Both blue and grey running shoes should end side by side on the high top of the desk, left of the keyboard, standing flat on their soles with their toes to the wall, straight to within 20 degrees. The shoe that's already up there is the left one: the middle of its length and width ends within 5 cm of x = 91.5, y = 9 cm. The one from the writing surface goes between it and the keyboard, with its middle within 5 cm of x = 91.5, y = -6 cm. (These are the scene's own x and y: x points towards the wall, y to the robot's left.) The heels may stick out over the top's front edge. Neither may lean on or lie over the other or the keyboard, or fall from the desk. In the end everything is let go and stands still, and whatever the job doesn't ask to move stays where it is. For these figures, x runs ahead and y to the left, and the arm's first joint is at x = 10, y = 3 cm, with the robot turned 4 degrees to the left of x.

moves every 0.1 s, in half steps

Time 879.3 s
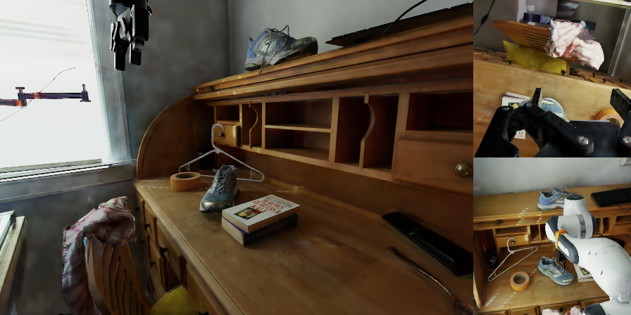C512 R441481380489599491430499572088e351401316

R518486519505514498500
R537472539511528496500
R540468543512530497500
R552460555515536496500
R560456561515540496500
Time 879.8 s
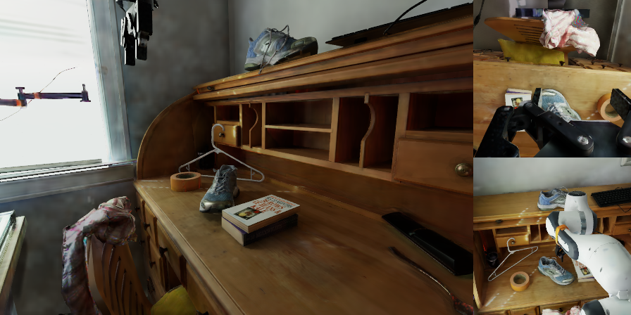C512 R445477385491600498441496581088e353401318

R553462556512534497500
R558458560513536495500
R562456566514540493500
R554460559511536494500
R556458559512538493500
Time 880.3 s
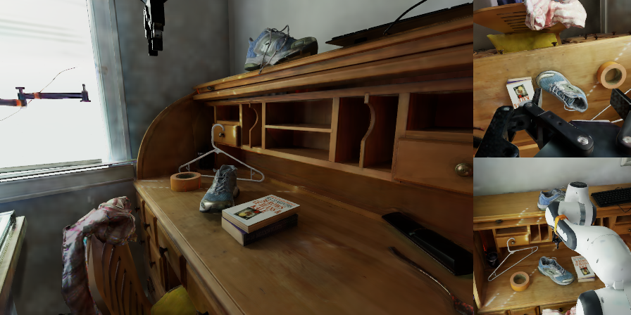C512 R454470394495600507460492591088e357399322

R561454564513540491500
R553460556512534493500
R555456561512536493500
R560454566513540491500
R554460559511536492500
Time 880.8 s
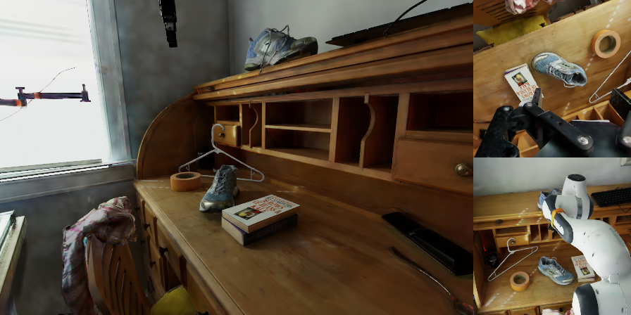C512 R462464403504599514481487597088e360398325

R557458562511538490500
R563456565511540490500
R555460557511534490500
R561458559510536489500
R566456562509540486500
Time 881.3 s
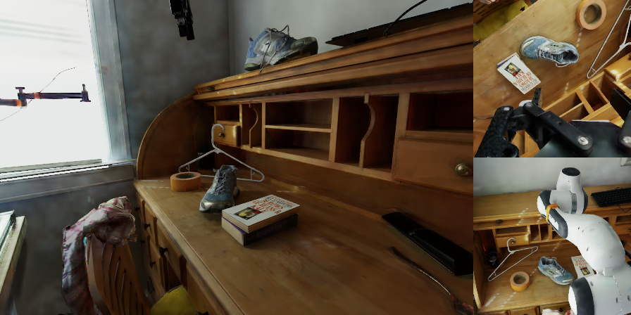C512 R471457413513597519501481598088e364398330

R560460552506536487500
R564458556504536486500
R570456559505540485500
R562460551504534486500
R566460557503536484500
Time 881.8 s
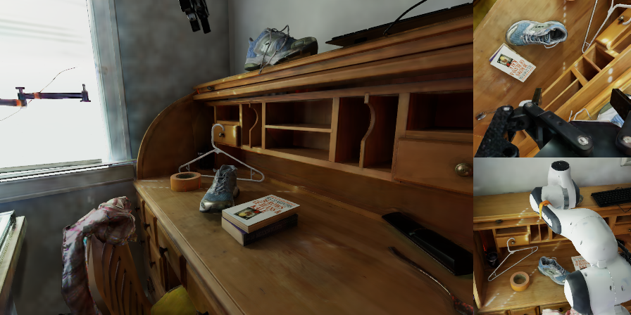C512 R479451422525595518521476595088e369398335

R571458560503540484500
R565462555502534486500
R569460561503536484500
R574460563503540484500
R567464556502534486500
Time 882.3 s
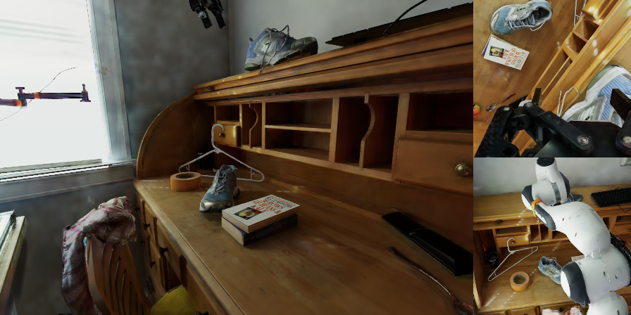C512 R489445432538592512540472588088e377399341

R570466563500536485500
R572468563500540485500
R563472554499536488500
R562476560499536488500
R562478560496536489500
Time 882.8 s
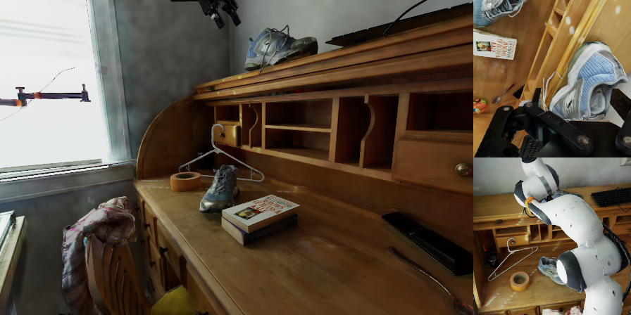C512 R499441441548587503554468578088e388402349

R560480561496534489500
R544484547499526493500
R540488543498522495500
R536488532498520495500
R532486530498520495500
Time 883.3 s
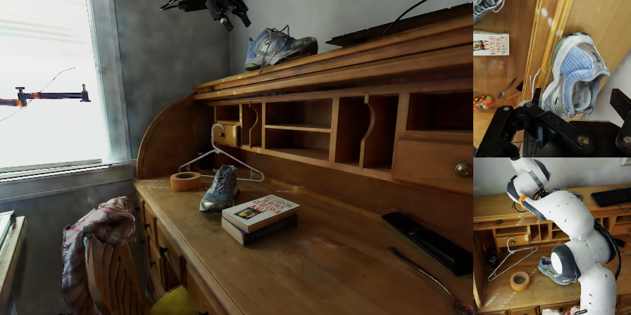C512 R506440448553585494563466570088e398408359

R528486529498518495500
R526488525497516496500
R523490522497514496500
R522490519497514496500
R520490518498514495500
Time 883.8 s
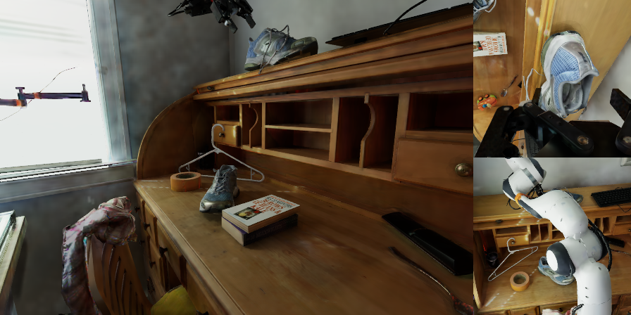C512 R510440452554584490567465565088e404414366

R518490517498512495500
R514490513497510496500
R509490509498508499500
R507490503498506499500
R504490500
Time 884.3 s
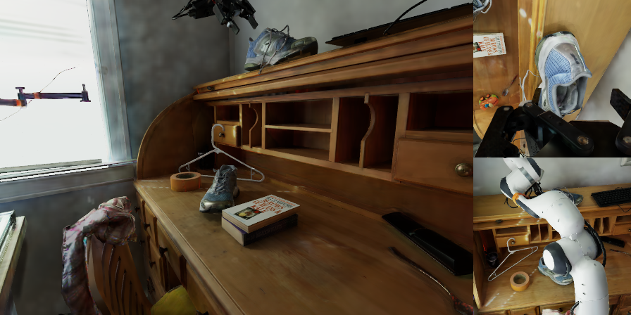C512 R512440454554583488569464563088e406418370

R503490499
R501490498
R500492500
hold
hold
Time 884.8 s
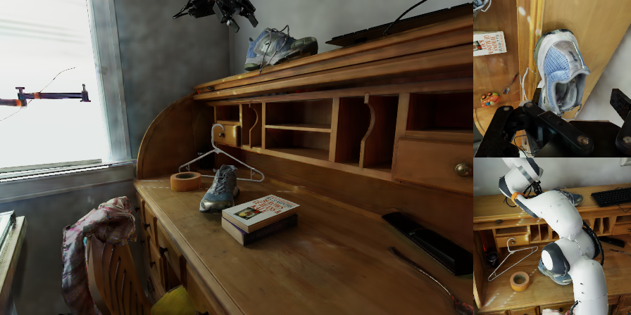C512 R512438454554583486570464562088e406419372

hold
hold
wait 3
R516520485498498504500
R534542474496496505500
R541552469495496506500
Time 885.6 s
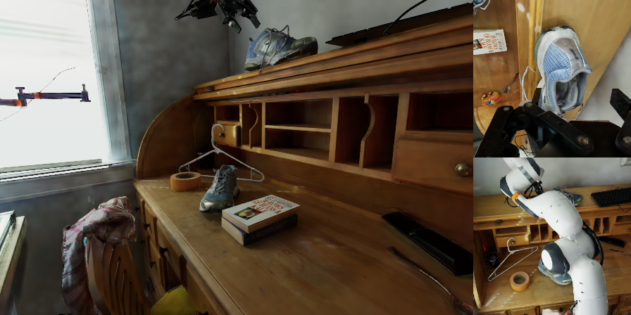C512 R514441452554583484571466562088e408420372

R551562466494494508500
R550560473496492509500
R545554479498490508500
R537546487499490506500
R528538491501490507500
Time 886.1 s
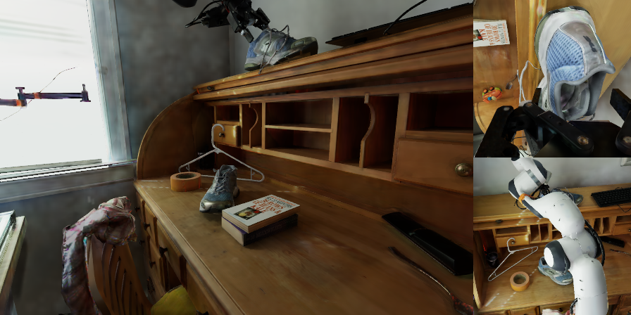C512 R523450446551584480572472564088e412423372

R522530495502490505500
R517526497502490505500
R517522497504492506500
R514522498504492506500
R516522499505492504500
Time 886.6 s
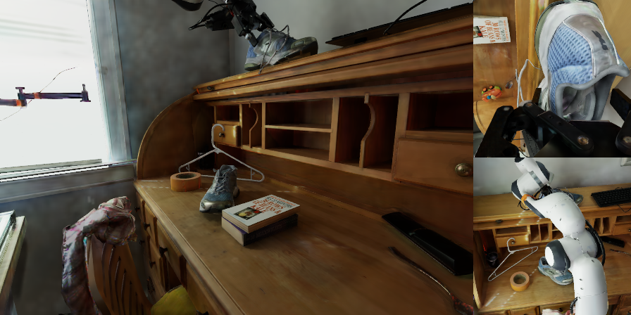C512 R526453444550584479571474565088e413424372

R518522500505492504500
R515520500505492504500
R510516502505492504500
R506510505505492504500
R504508506505492503500
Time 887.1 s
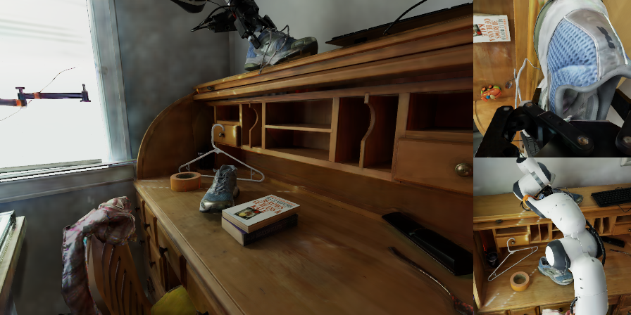C512 R527455443549584479571475566088e414424371

R503506508505494503500
R503506504505494503500
R501506498
R499504497
R495500496
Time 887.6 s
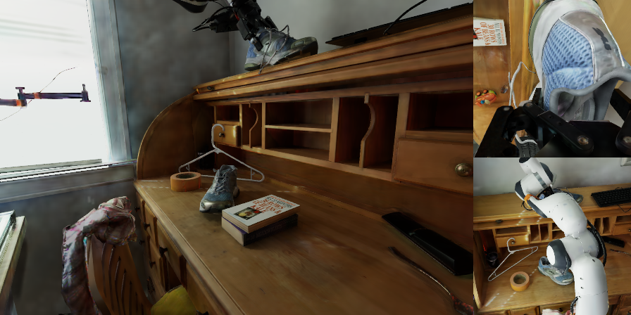C512 R529456444549586483569474567088e415424371

R491496496
R490494498
R492494498
R496498498
hold
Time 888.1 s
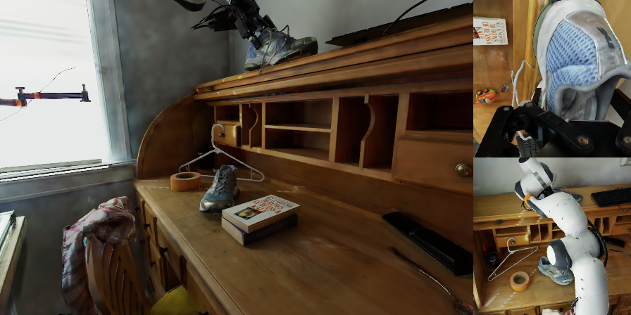C512 R527455444549585483569474568088e414423370

hold
R504502502
hold
R504500502
R503500504
R503500504
R503500504
R503500504500502500460
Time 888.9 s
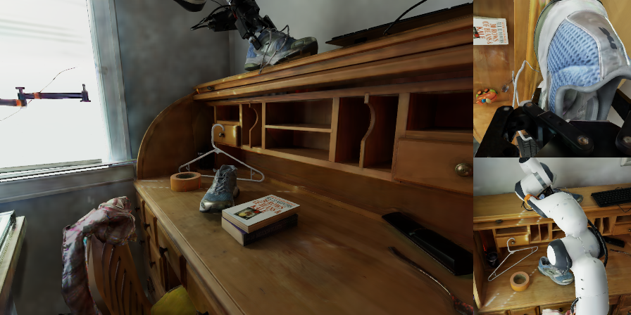C512 R527456443549586483569474568087e414423370

R503500504500502500460
R503500504500502500460
R503500504500502500460
R501500503500502500460
R501500503500502500460
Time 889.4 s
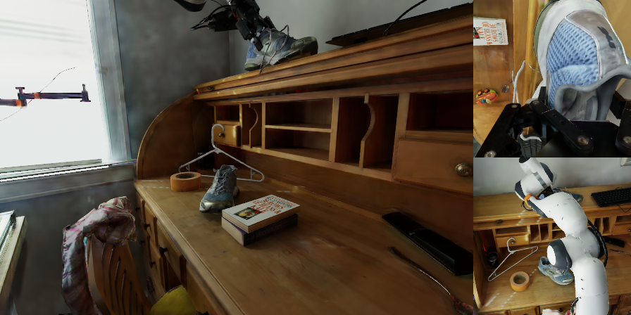C512 R528455444549586483569474567077e414423370

hold
hold
hold
hold
R490474498
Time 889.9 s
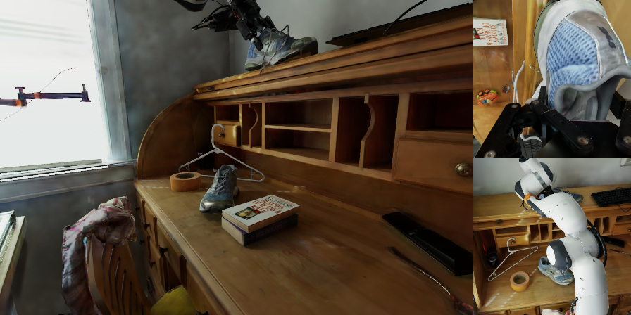C512 R528455444548586482570474567077e414424370

R484446492498496499490
R480438491497486501490
R479436488494474504490
R483450483494476504490
R485466480496482505490
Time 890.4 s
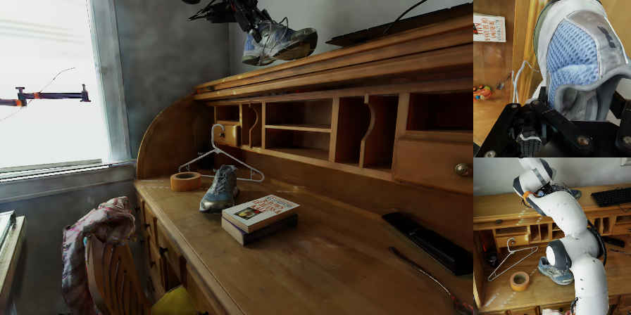C512 R526449445549586485565475572077e413423370

R488476479496490503490
R490482480496492503490
R489484482497494501490
R489484482497494501490
R491486482
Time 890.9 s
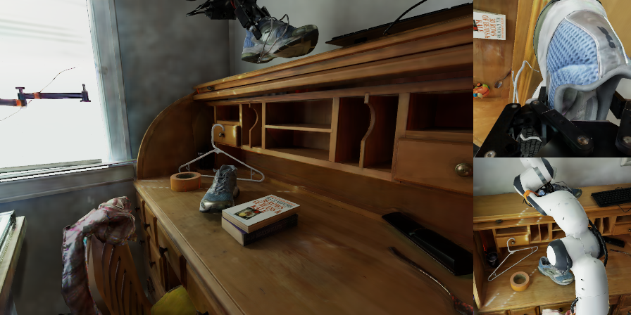C512 R526447444549586486563476574077e413422369

R490492484
R492498489
R495506496
R499508502
R504506506
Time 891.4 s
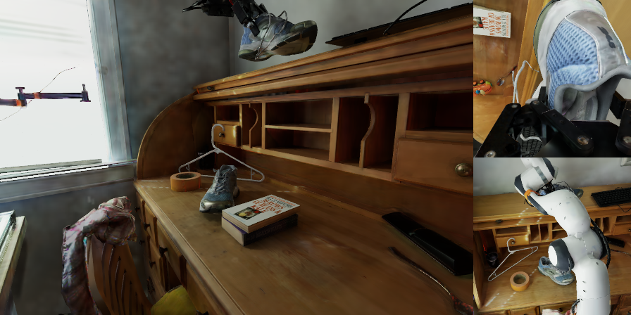C512 R524446442549586486562478575077e411419367

R507502508
R508498506
R507496503
R505498503
R504498502
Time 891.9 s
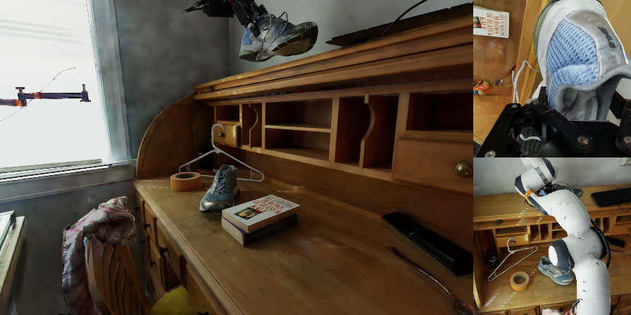C512 R524447442549586486562477575077e411419367

R504498502
hold
hold
hold
hold
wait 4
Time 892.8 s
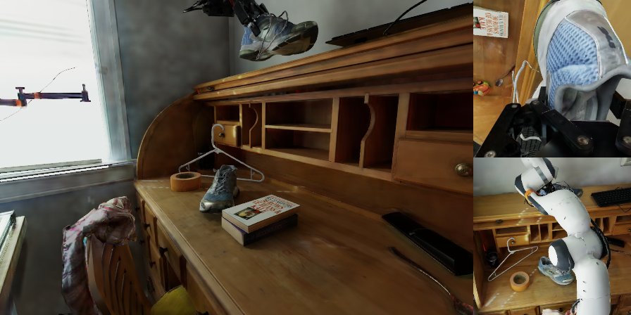C512 R525446442549586486562476575077e411419367

R501502503
R501504503
hold
hold
hold
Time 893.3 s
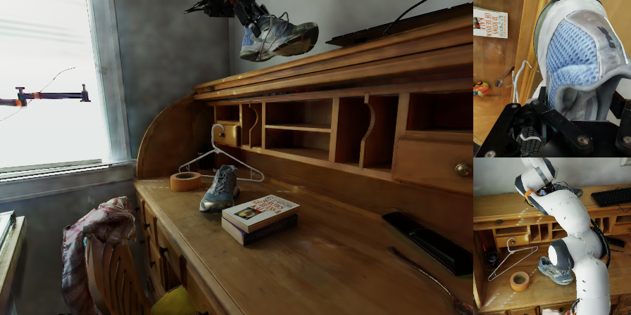C512 R525447443549586487562476575077e412420367

hold
hold
hold
hold
hold
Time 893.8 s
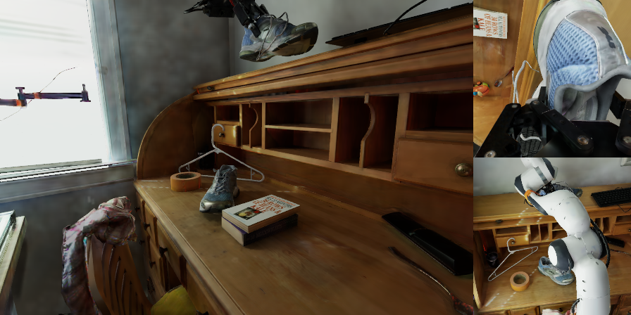C512 R525447443549586487562476575077e411420367

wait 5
R496498500500484500490
R492498503500468500490
R489496506500454500490
R482498500501446503490
R476498495501442503490
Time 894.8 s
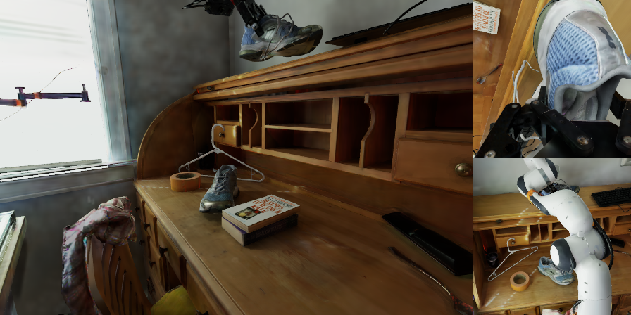C512 R526446446551586496547476585077e410417364

R471500495500440500490
R469504496500440500490
R466506497500440500490
R466510497500440500490
R468508498500440500490
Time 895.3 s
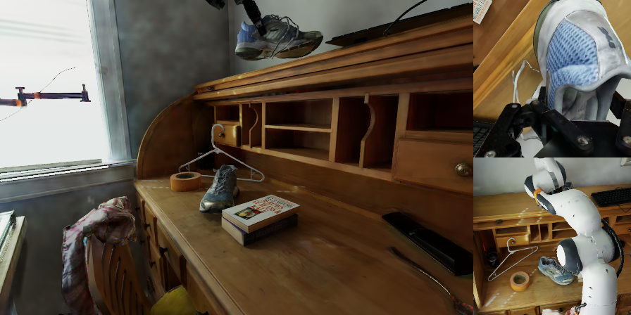C512 R524446447548586514514476596077e407411356

R470508499501440498490
R471508500501440498490
R471508502502440496490
R472510503502442496490
R473510505504442497490
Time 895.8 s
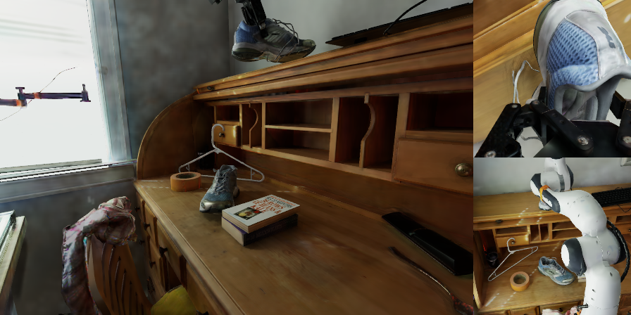C512 R522447449539587530480476595077e406409352

R475510506504442497490
R481516507504444497490
R486522507504448495490
R490522507504462497490
R494524508504476497490
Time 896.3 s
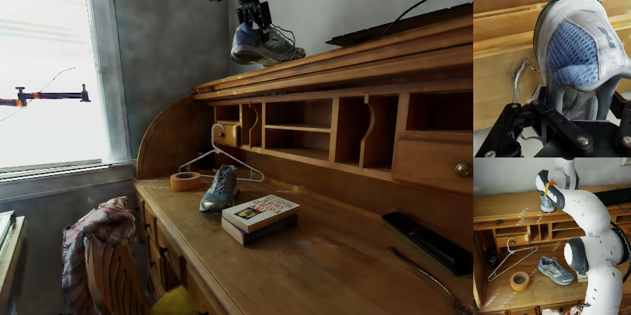C512 R520450450528587541453476585077e407410350

R497522507504486497490
R496520509504490497490
R498520508505492498490
R499520506505494498490
R502518505505494498490
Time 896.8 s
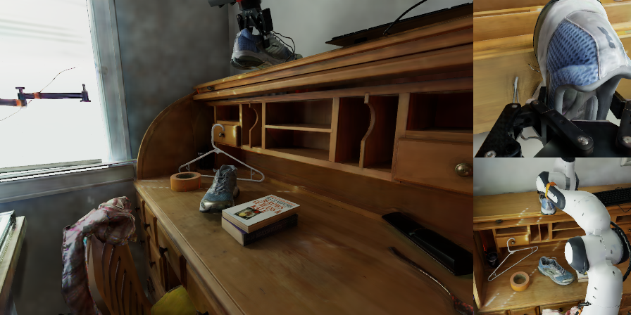C512 R520454451526588541449477583077e409411350

R500512504506496496490
R500506504506496496490
R498504504506498496490
R497502501505498498490
R497502501505498498490
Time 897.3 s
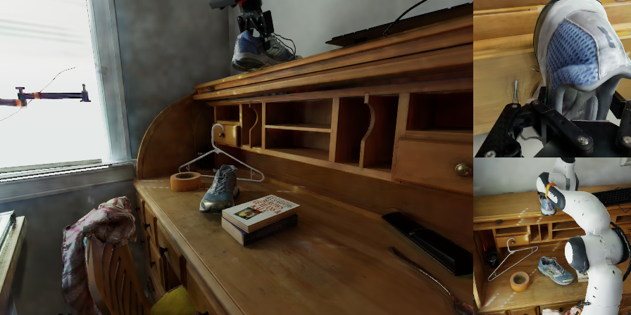C512 R521455451526587541448477582077e409411350

R497502501505498498490
hold
R496502498
R495500497
R493500497
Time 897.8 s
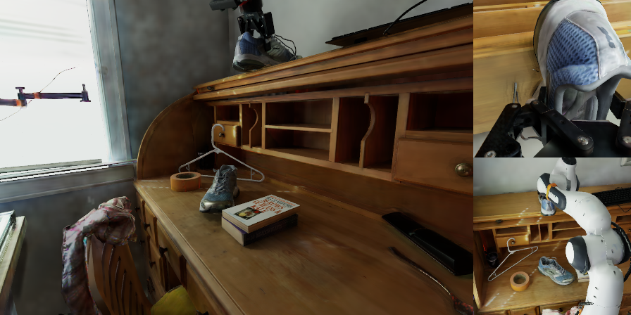C512 R521455452526586544447475581077e409411350

R493500497
R493500497
R495500497
hold
hold
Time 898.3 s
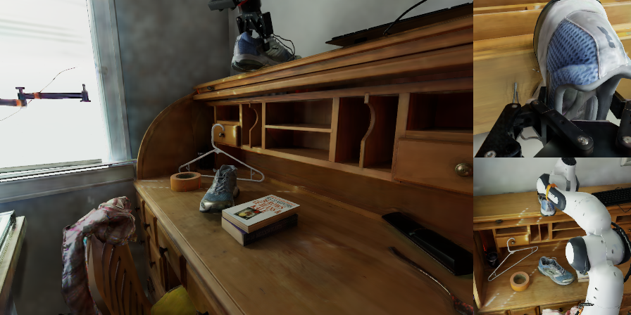C512 R520456451526586544447475581077e408410349

hold
hold
R501500498500500500514
R501500498500500500512
R501500498500500500512
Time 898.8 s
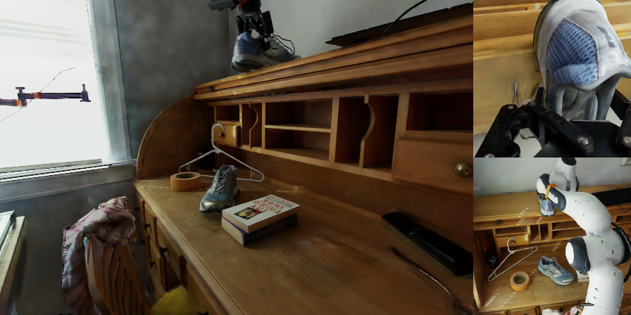C512 R520455451527586544447475581086e408410349

R501500498500500500506
R503504499
R502506501
R502506501
R502506501
R502504501
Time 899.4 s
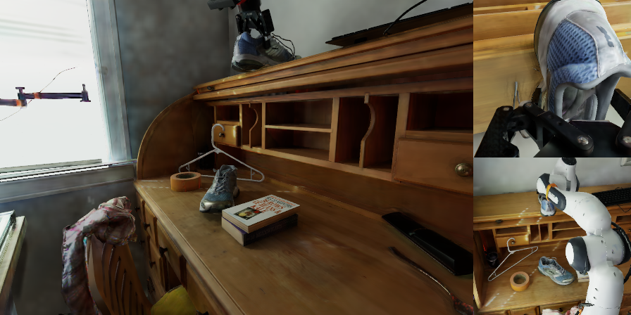C512 R520455451527586544447475581089e408410349

R502504501
hold
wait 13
R488464483
R473430463
R447406438
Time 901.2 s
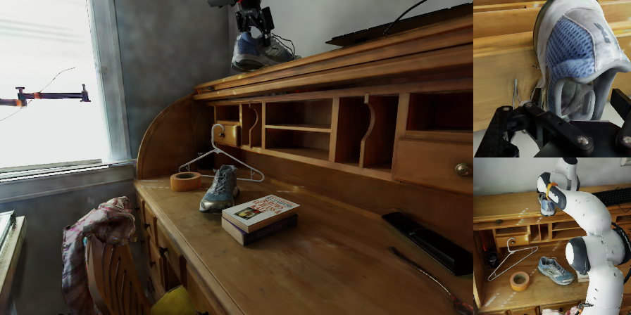C512 R520451450527585545446474580089e406409348

R423396413
R408422404493510506500
R397458403488522507500
R410494418487524509500
R410516423485534513500
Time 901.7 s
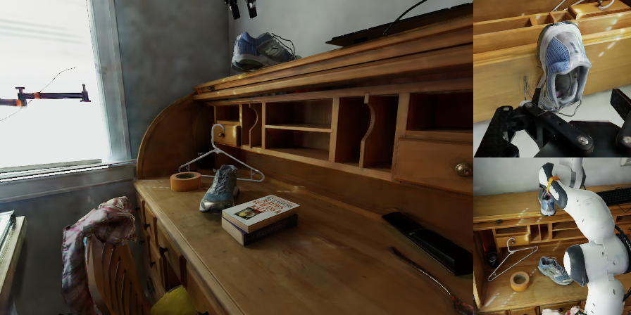C512 R508437439528586543452474584089e391402344

R410524423486544516500
R408536417484552519500
R406542414483556518500
R412556415481558518500
R417568417481558518500
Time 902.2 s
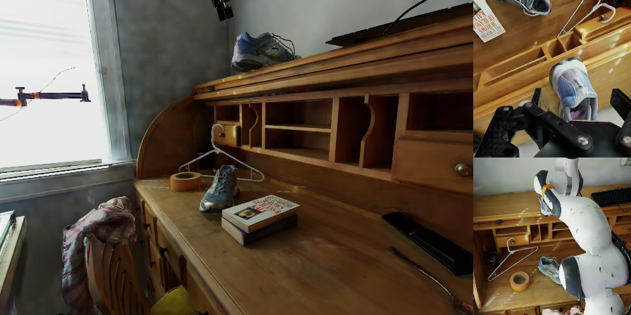C512 R494441430527591531479474594089e378399342

R429582425483558518500
R437590431483558518500
R447598440485558517500
R454600443485558517500
R460604448488558516500
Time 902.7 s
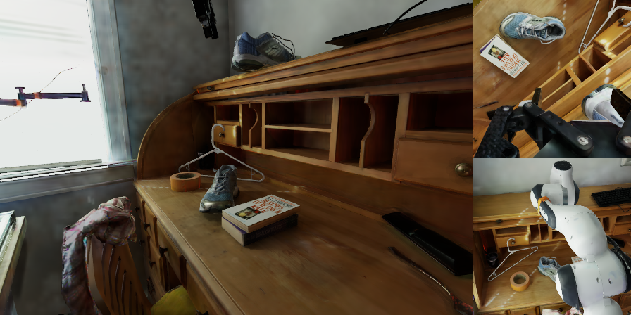C512 R484457424522596519513478597089e371398341

R465604453488558516500
R475578459490544511500
R480578467491542509500
R486582469493544510500
R490568473493538506500
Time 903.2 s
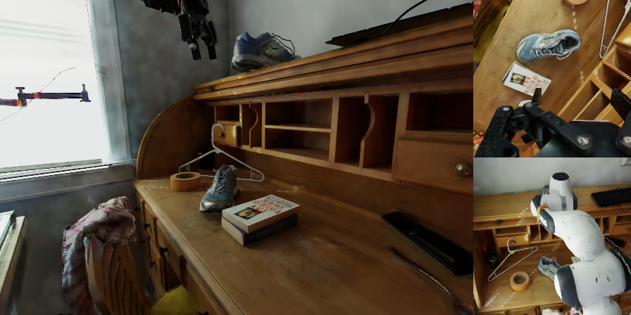C512 R479471420515598513539483590089e371398342

R494580480495540506500
R496588480496544509500
R497576483495536506500
R499584484497538507500
R500590487498542508500
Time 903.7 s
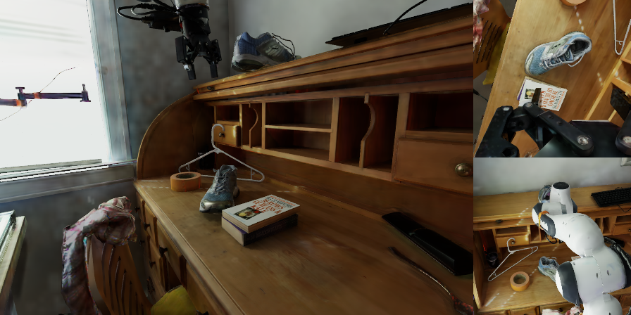C512 R478484418509599511559486580089e375399343

R500576487497536507500
R500584487498538508500
R501590489500542509500
R501576489499536506500
R500584491501538507500
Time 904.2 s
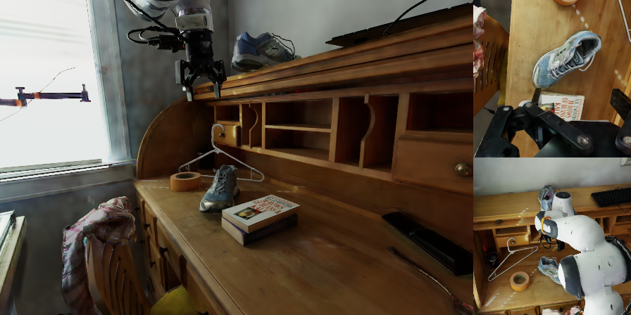C512 R478498418504599511575489565089e381399343

R501590494502542510500
R501574494503536508500
R502582496505538509500
R504588497507544510500
R501572498506536507500
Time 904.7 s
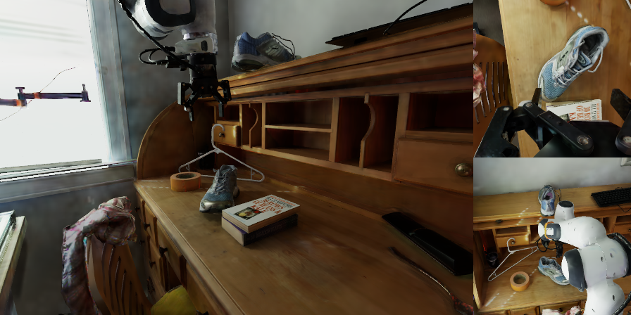C512 R479512418501599514588492547089e388401344

R502580501507540508500
R505584504509544509500
R503566504507536508500
R508572506509540509500
R515576511511544510500
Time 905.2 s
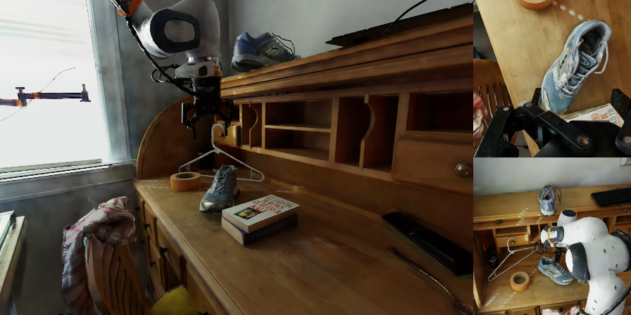C512 R480524419500598520596495526089e397404344

R511558510510536507500
R514560513510536507500
R515556516510534507500
R514552518509534504500
R508540515507526503500
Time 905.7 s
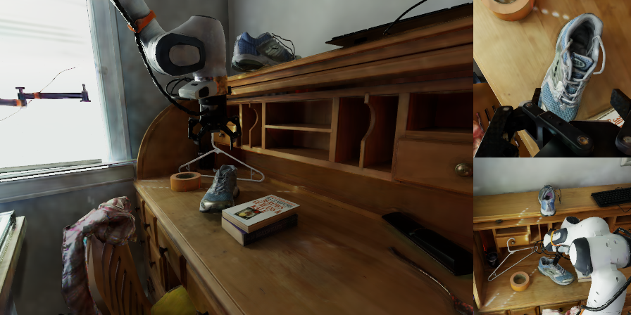C512 R484535421501597526600497507089e405408345

R508534515505524503500
R508528515505522503500
R508524515505522503500
R508522515505520503500
R507520514505518503500
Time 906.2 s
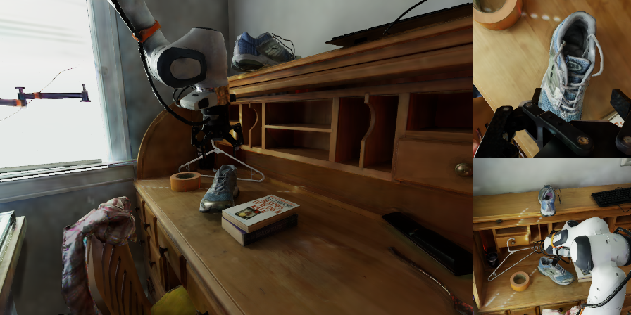C512 R486540422503596529600498496089e410410345

R508518515505516503500
R508516517505516503500
R508516517504516502500
R507510514504512502500
R503506512502508501500
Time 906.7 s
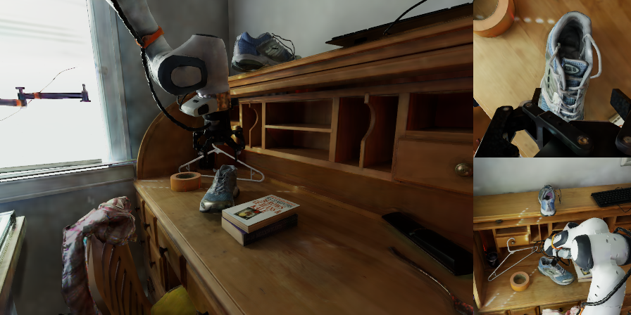C512 R487543423504595531599499490089e412412346

R501502512501506503500
R502500510501506503500
R500500509
R498500508
R498500508
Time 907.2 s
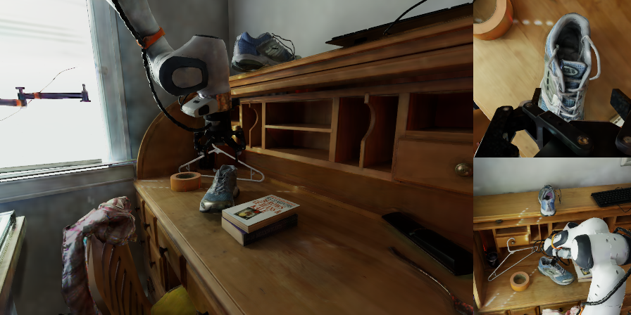C512 R488543424504595531599500488089e413412346

R497500505
hold
hold
hold
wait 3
R501524516496500500500
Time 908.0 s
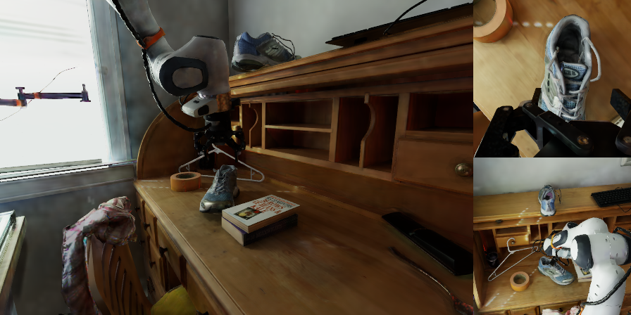C512 R488543424504595531599500487089e413413347

R503548530491500500500
R504552535489500499500
R506560538488498501500
R512556536489498499500
R516550532489498499500
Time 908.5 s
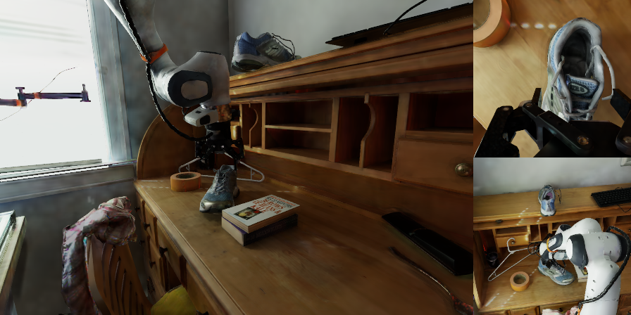C512 R487551430503597526599501487089e417417353

R515542525489498499500
R512536521492498498500
R510528516492498498500
R508522511494498499500
R507520508494498499500
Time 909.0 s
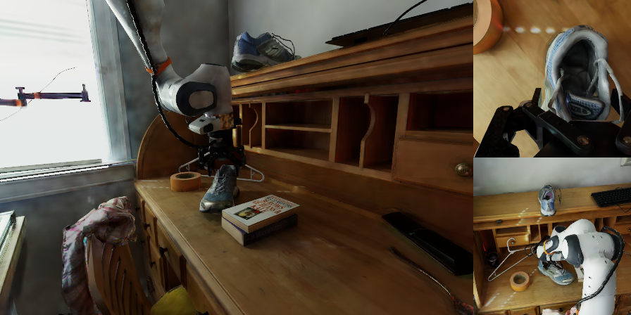C512 R488558435503597523599500487089e421422358

R507518508493498501500
R506518507493498501500
R506516507493498501500
R505512504494498499500
R504508500
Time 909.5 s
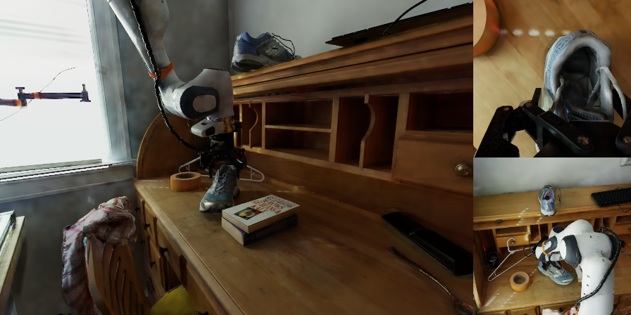C512 R489560437502598521599501487089e422424360

R504504497
R503502495
R503500495
R500500496
hold
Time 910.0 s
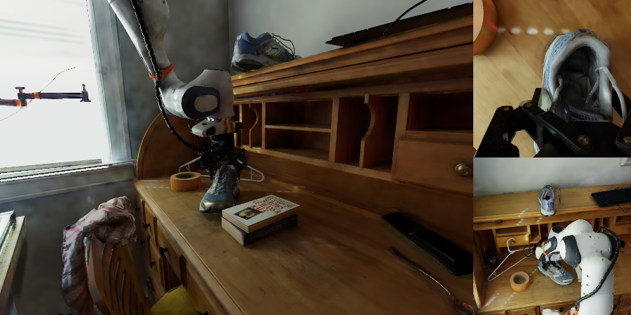C512 R489561436503598520599500487089e422425361

hold
hold
R500500500500500500460
R500500500500500500460
R500500500500500500460
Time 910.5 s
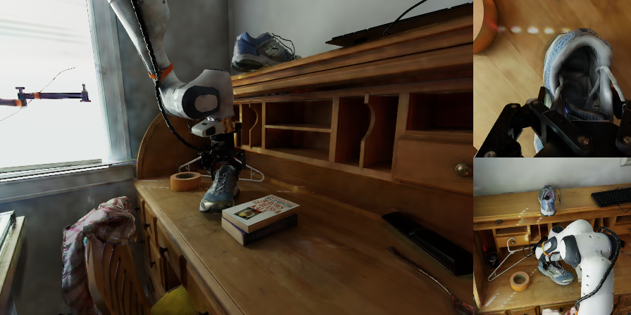C512 R489561436502598519599500487078e422425361

R500500500500500500460
R500500500500500500460
R500500500500500500460
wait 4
R477498487484500501490
R453498473467500504490
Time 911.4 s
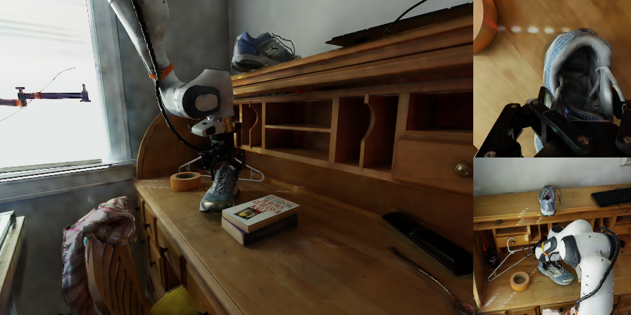C512 R489561436502599516599500487078e421425362

R430496461453500507490
R409496449445500509490
R398496444442502510490
R397496441442502510490
R399498442443500509490
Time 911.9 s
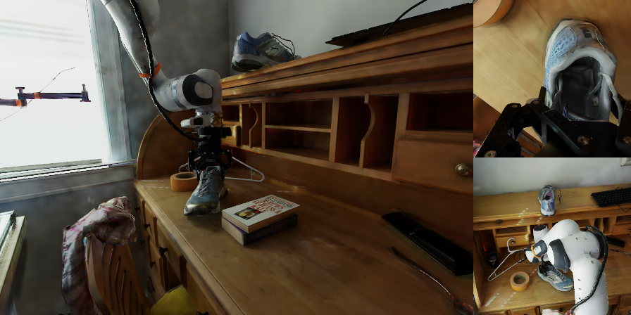C512 R476559429499599483599499487077e414423370

R403496443445500509490e454504551
R428468455461500508490e452488531
R455436473477498507490
R484412482491488505490
R502390481500476504490
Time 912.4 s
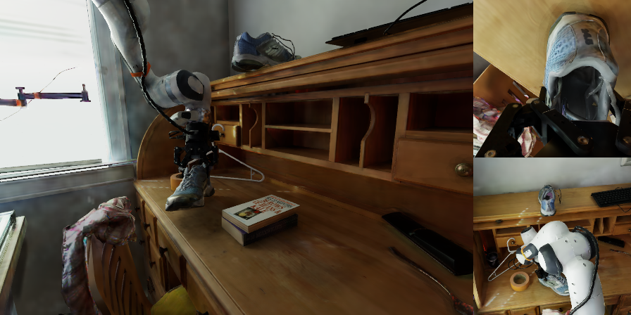C512 R467554424498593462599498490076e407421374

R507382475503464504490
R507382470503456504490
R495416469502466505490
R484448473502478505490
R481474475500486504490
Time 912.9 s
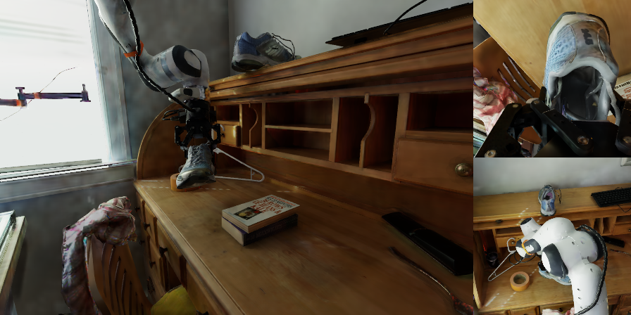C512 R470538422504593463600498505076e402414368

R483490479500490504490
R483494483500492504490
R486492487500492504490
R489490490503494504490
R492488494
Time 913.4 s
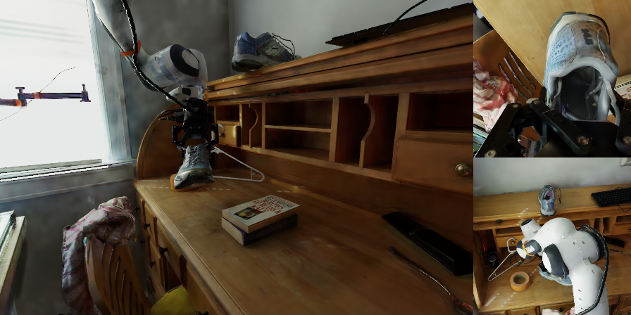C512 R468538420503593462600500509076e401413367

R495492497
R497496501
hold
R500506504
R502508505
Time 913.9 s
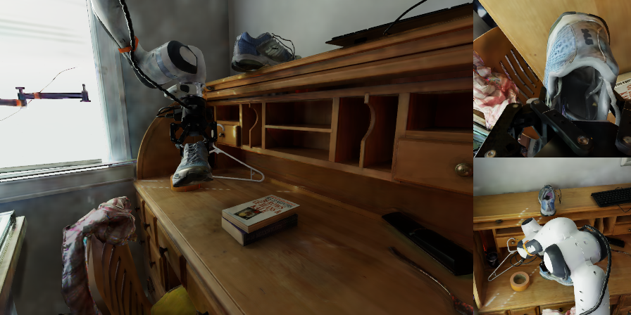C512 R468536419503593463600500509076e400412365

R502506505
R502506505
R502504505
R500504504
R500504504
R501504503
R512464493499484502490
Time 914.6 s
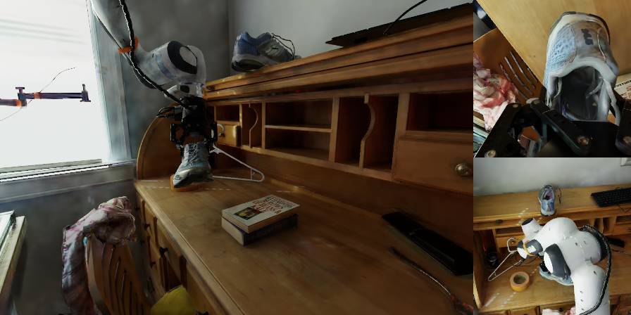C512 R468537420504593464599500510076e399411365

R525424481499468502490
R537384469499454502490
R542354458500448500490
R539340445497444501490
R532340440496444500490
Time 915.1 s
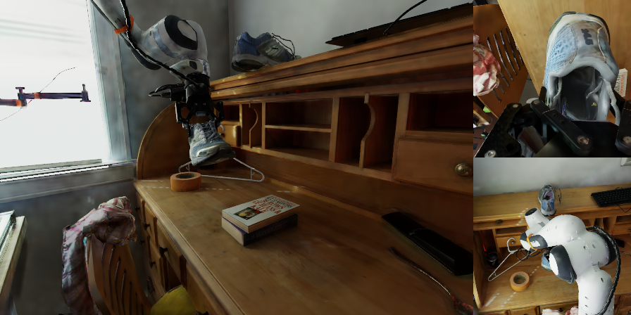C512 R476518417511594469593501537076e394406357

R529346438494442499490
R529354438492442498490
R531358439491442500490
R532360440491444500490
R535362444491444500490
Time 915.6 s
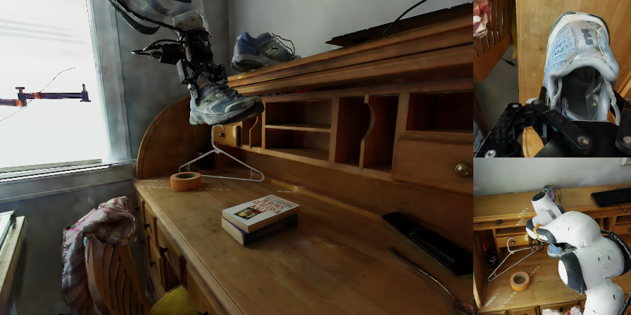C512 R483493410521595475574501567076e385401345

R541362446491444500490
R546362453491444500490
R550362459491444500490
R555366468491446500490
R558372476492446503490
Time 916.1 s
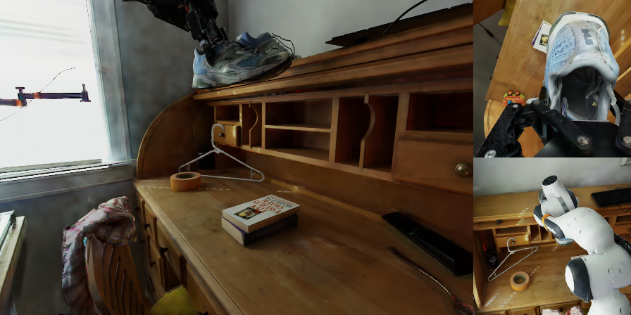C512 R491470404530594483545502589076e380399338

R560382484492446503490
R566388491493446506490
R572402501493446506490
R578414508493446506490
R589434517493446506490
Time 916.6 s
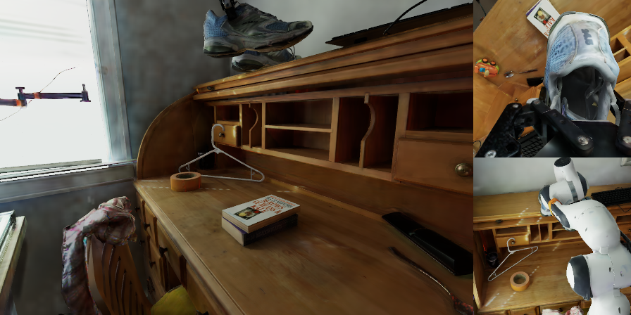C512 R502452402534594493511503599076e382399338

R596452525491446505490
R605468531491446505490
R611476536491446505490
R588484530492462503490
R589490531492462503490
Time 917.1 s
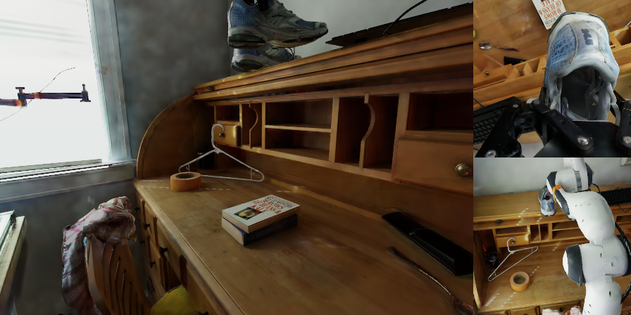C512 R518448406533594501480506598076e392402345

R589494535492460503490
R572492529494466504490
R581496529492462503490
R581498529492460503490
R570498526494466504490
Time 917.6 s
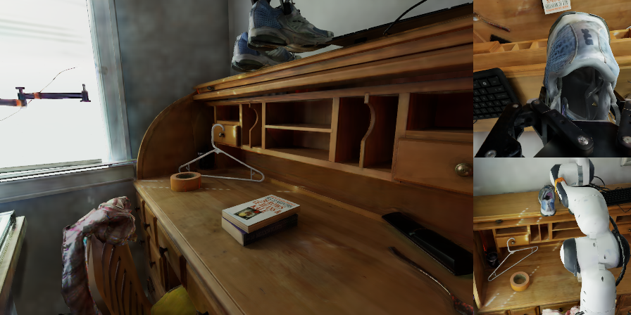C512 R530449411531595507457508590076e403408351

R564506528495474502490
R553510527495480502490
R546512528496484500490
R537510524497488501490
R528512520497492501490
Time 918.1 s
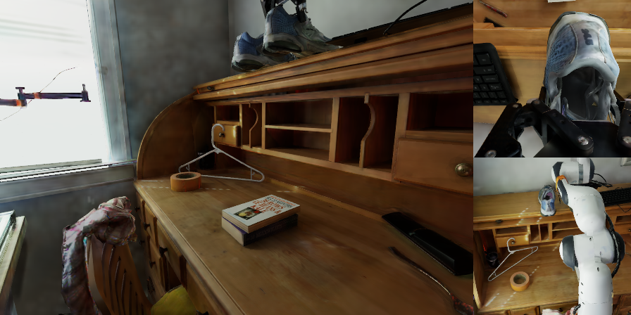C512 R538452414530595509447509585076e412414356

R520510514
R513510510
R509510509
R509510509
R509510509
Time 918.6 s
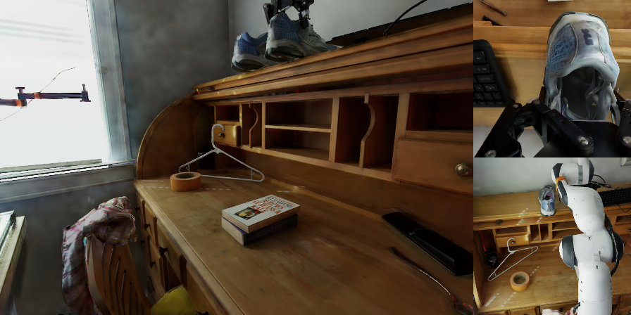C512 R540455415529595509446509584076e414416357

R509506509
R507504508
R507504508
R507504508
R507504508
R507504508
R507504508
R507504508
R507504508
R506504505
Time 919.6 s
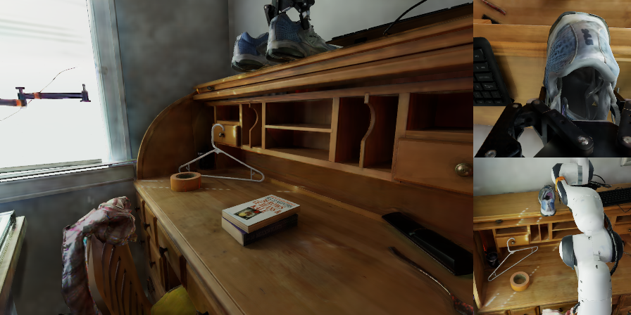C512 R540455415529595509446509584076e415417357

R503502504
R502502501
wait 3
R496502498
R496502498
R496502498
R496502498
R496502498
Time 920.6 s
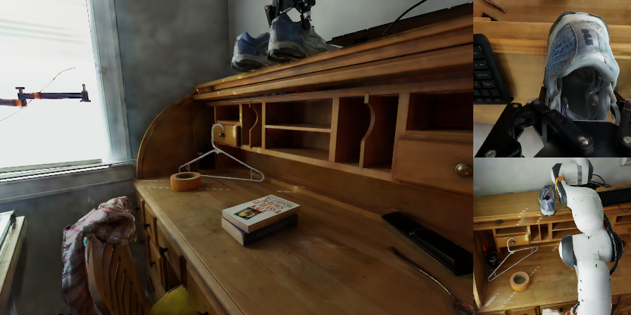C512 R541455416530595509446509583076e415418358

R496502498499500502514
R496502498499500502513
R496502498499500502513
R499500497500500500507
R497494496
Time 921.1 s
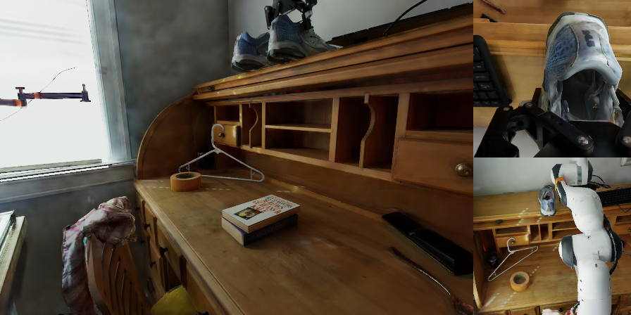C512 R541457416529595508446509583089e416418358

R497490496
R497490496
R496492498
R496494498
R495496497
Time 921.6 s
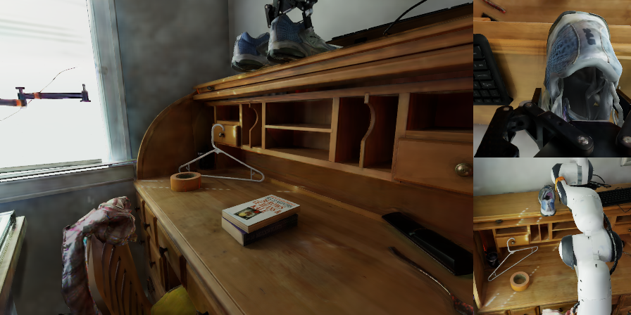C512 R541456416530595509446509584089e415418358

R496498498
R482470492501500498500
R466442484504500495500
R442418473508500493500
R421406461511500492500
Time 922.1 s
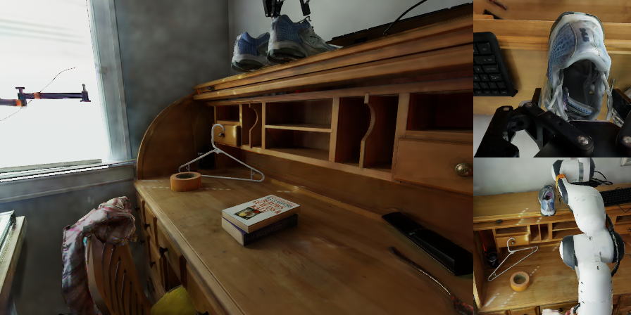C512 R538447414532594511446509584089e411414355

R401414452515498492500
R391428445517496492500
R416462458514496493500
R442492473509496495500
R469514490
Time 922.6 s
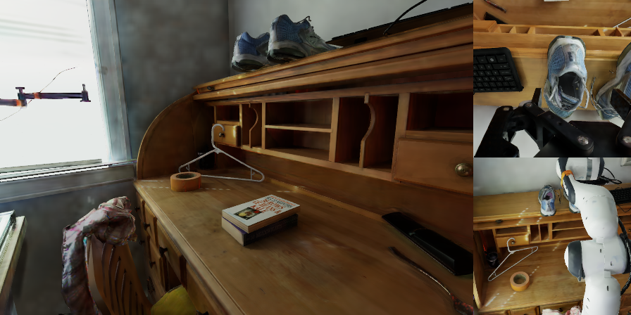C512 R524433406535592518445504583089e396403345

R490524502
R501524507
R504516506
R503508504
hold
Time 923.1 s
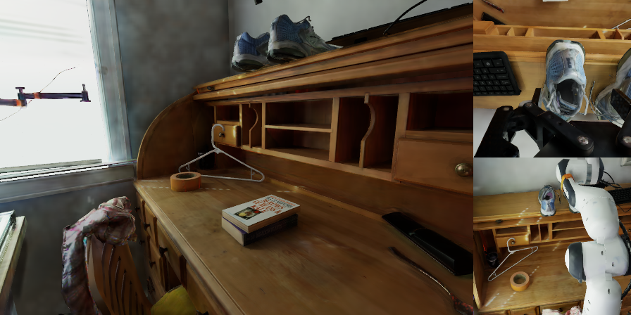C512 R524436407536592519445504583089e394403343

R497494501
R497494501
hold
hold
R503502499
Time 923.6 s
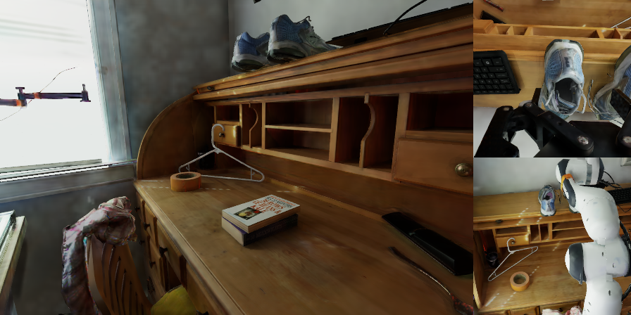C512 R523435407536591520444504583089e393402343

R504502500
R504502500
R504502500
R504502500
R504502500
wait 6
R502496501
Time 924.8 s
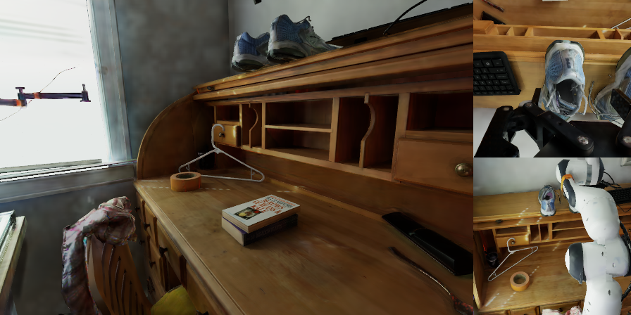C512 R523436407536591519444504583089e393402343

R502496501
hold
hold
hold
hold
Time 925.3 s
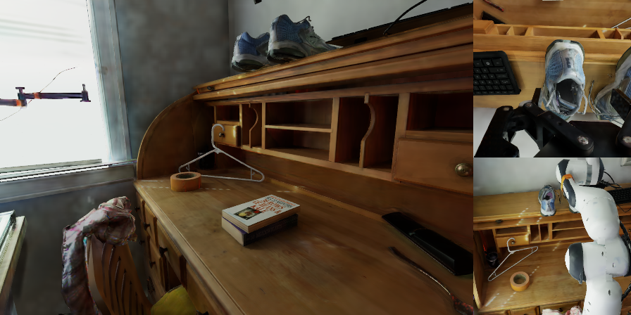C512 R523436407536591519444504583089e393402343

done
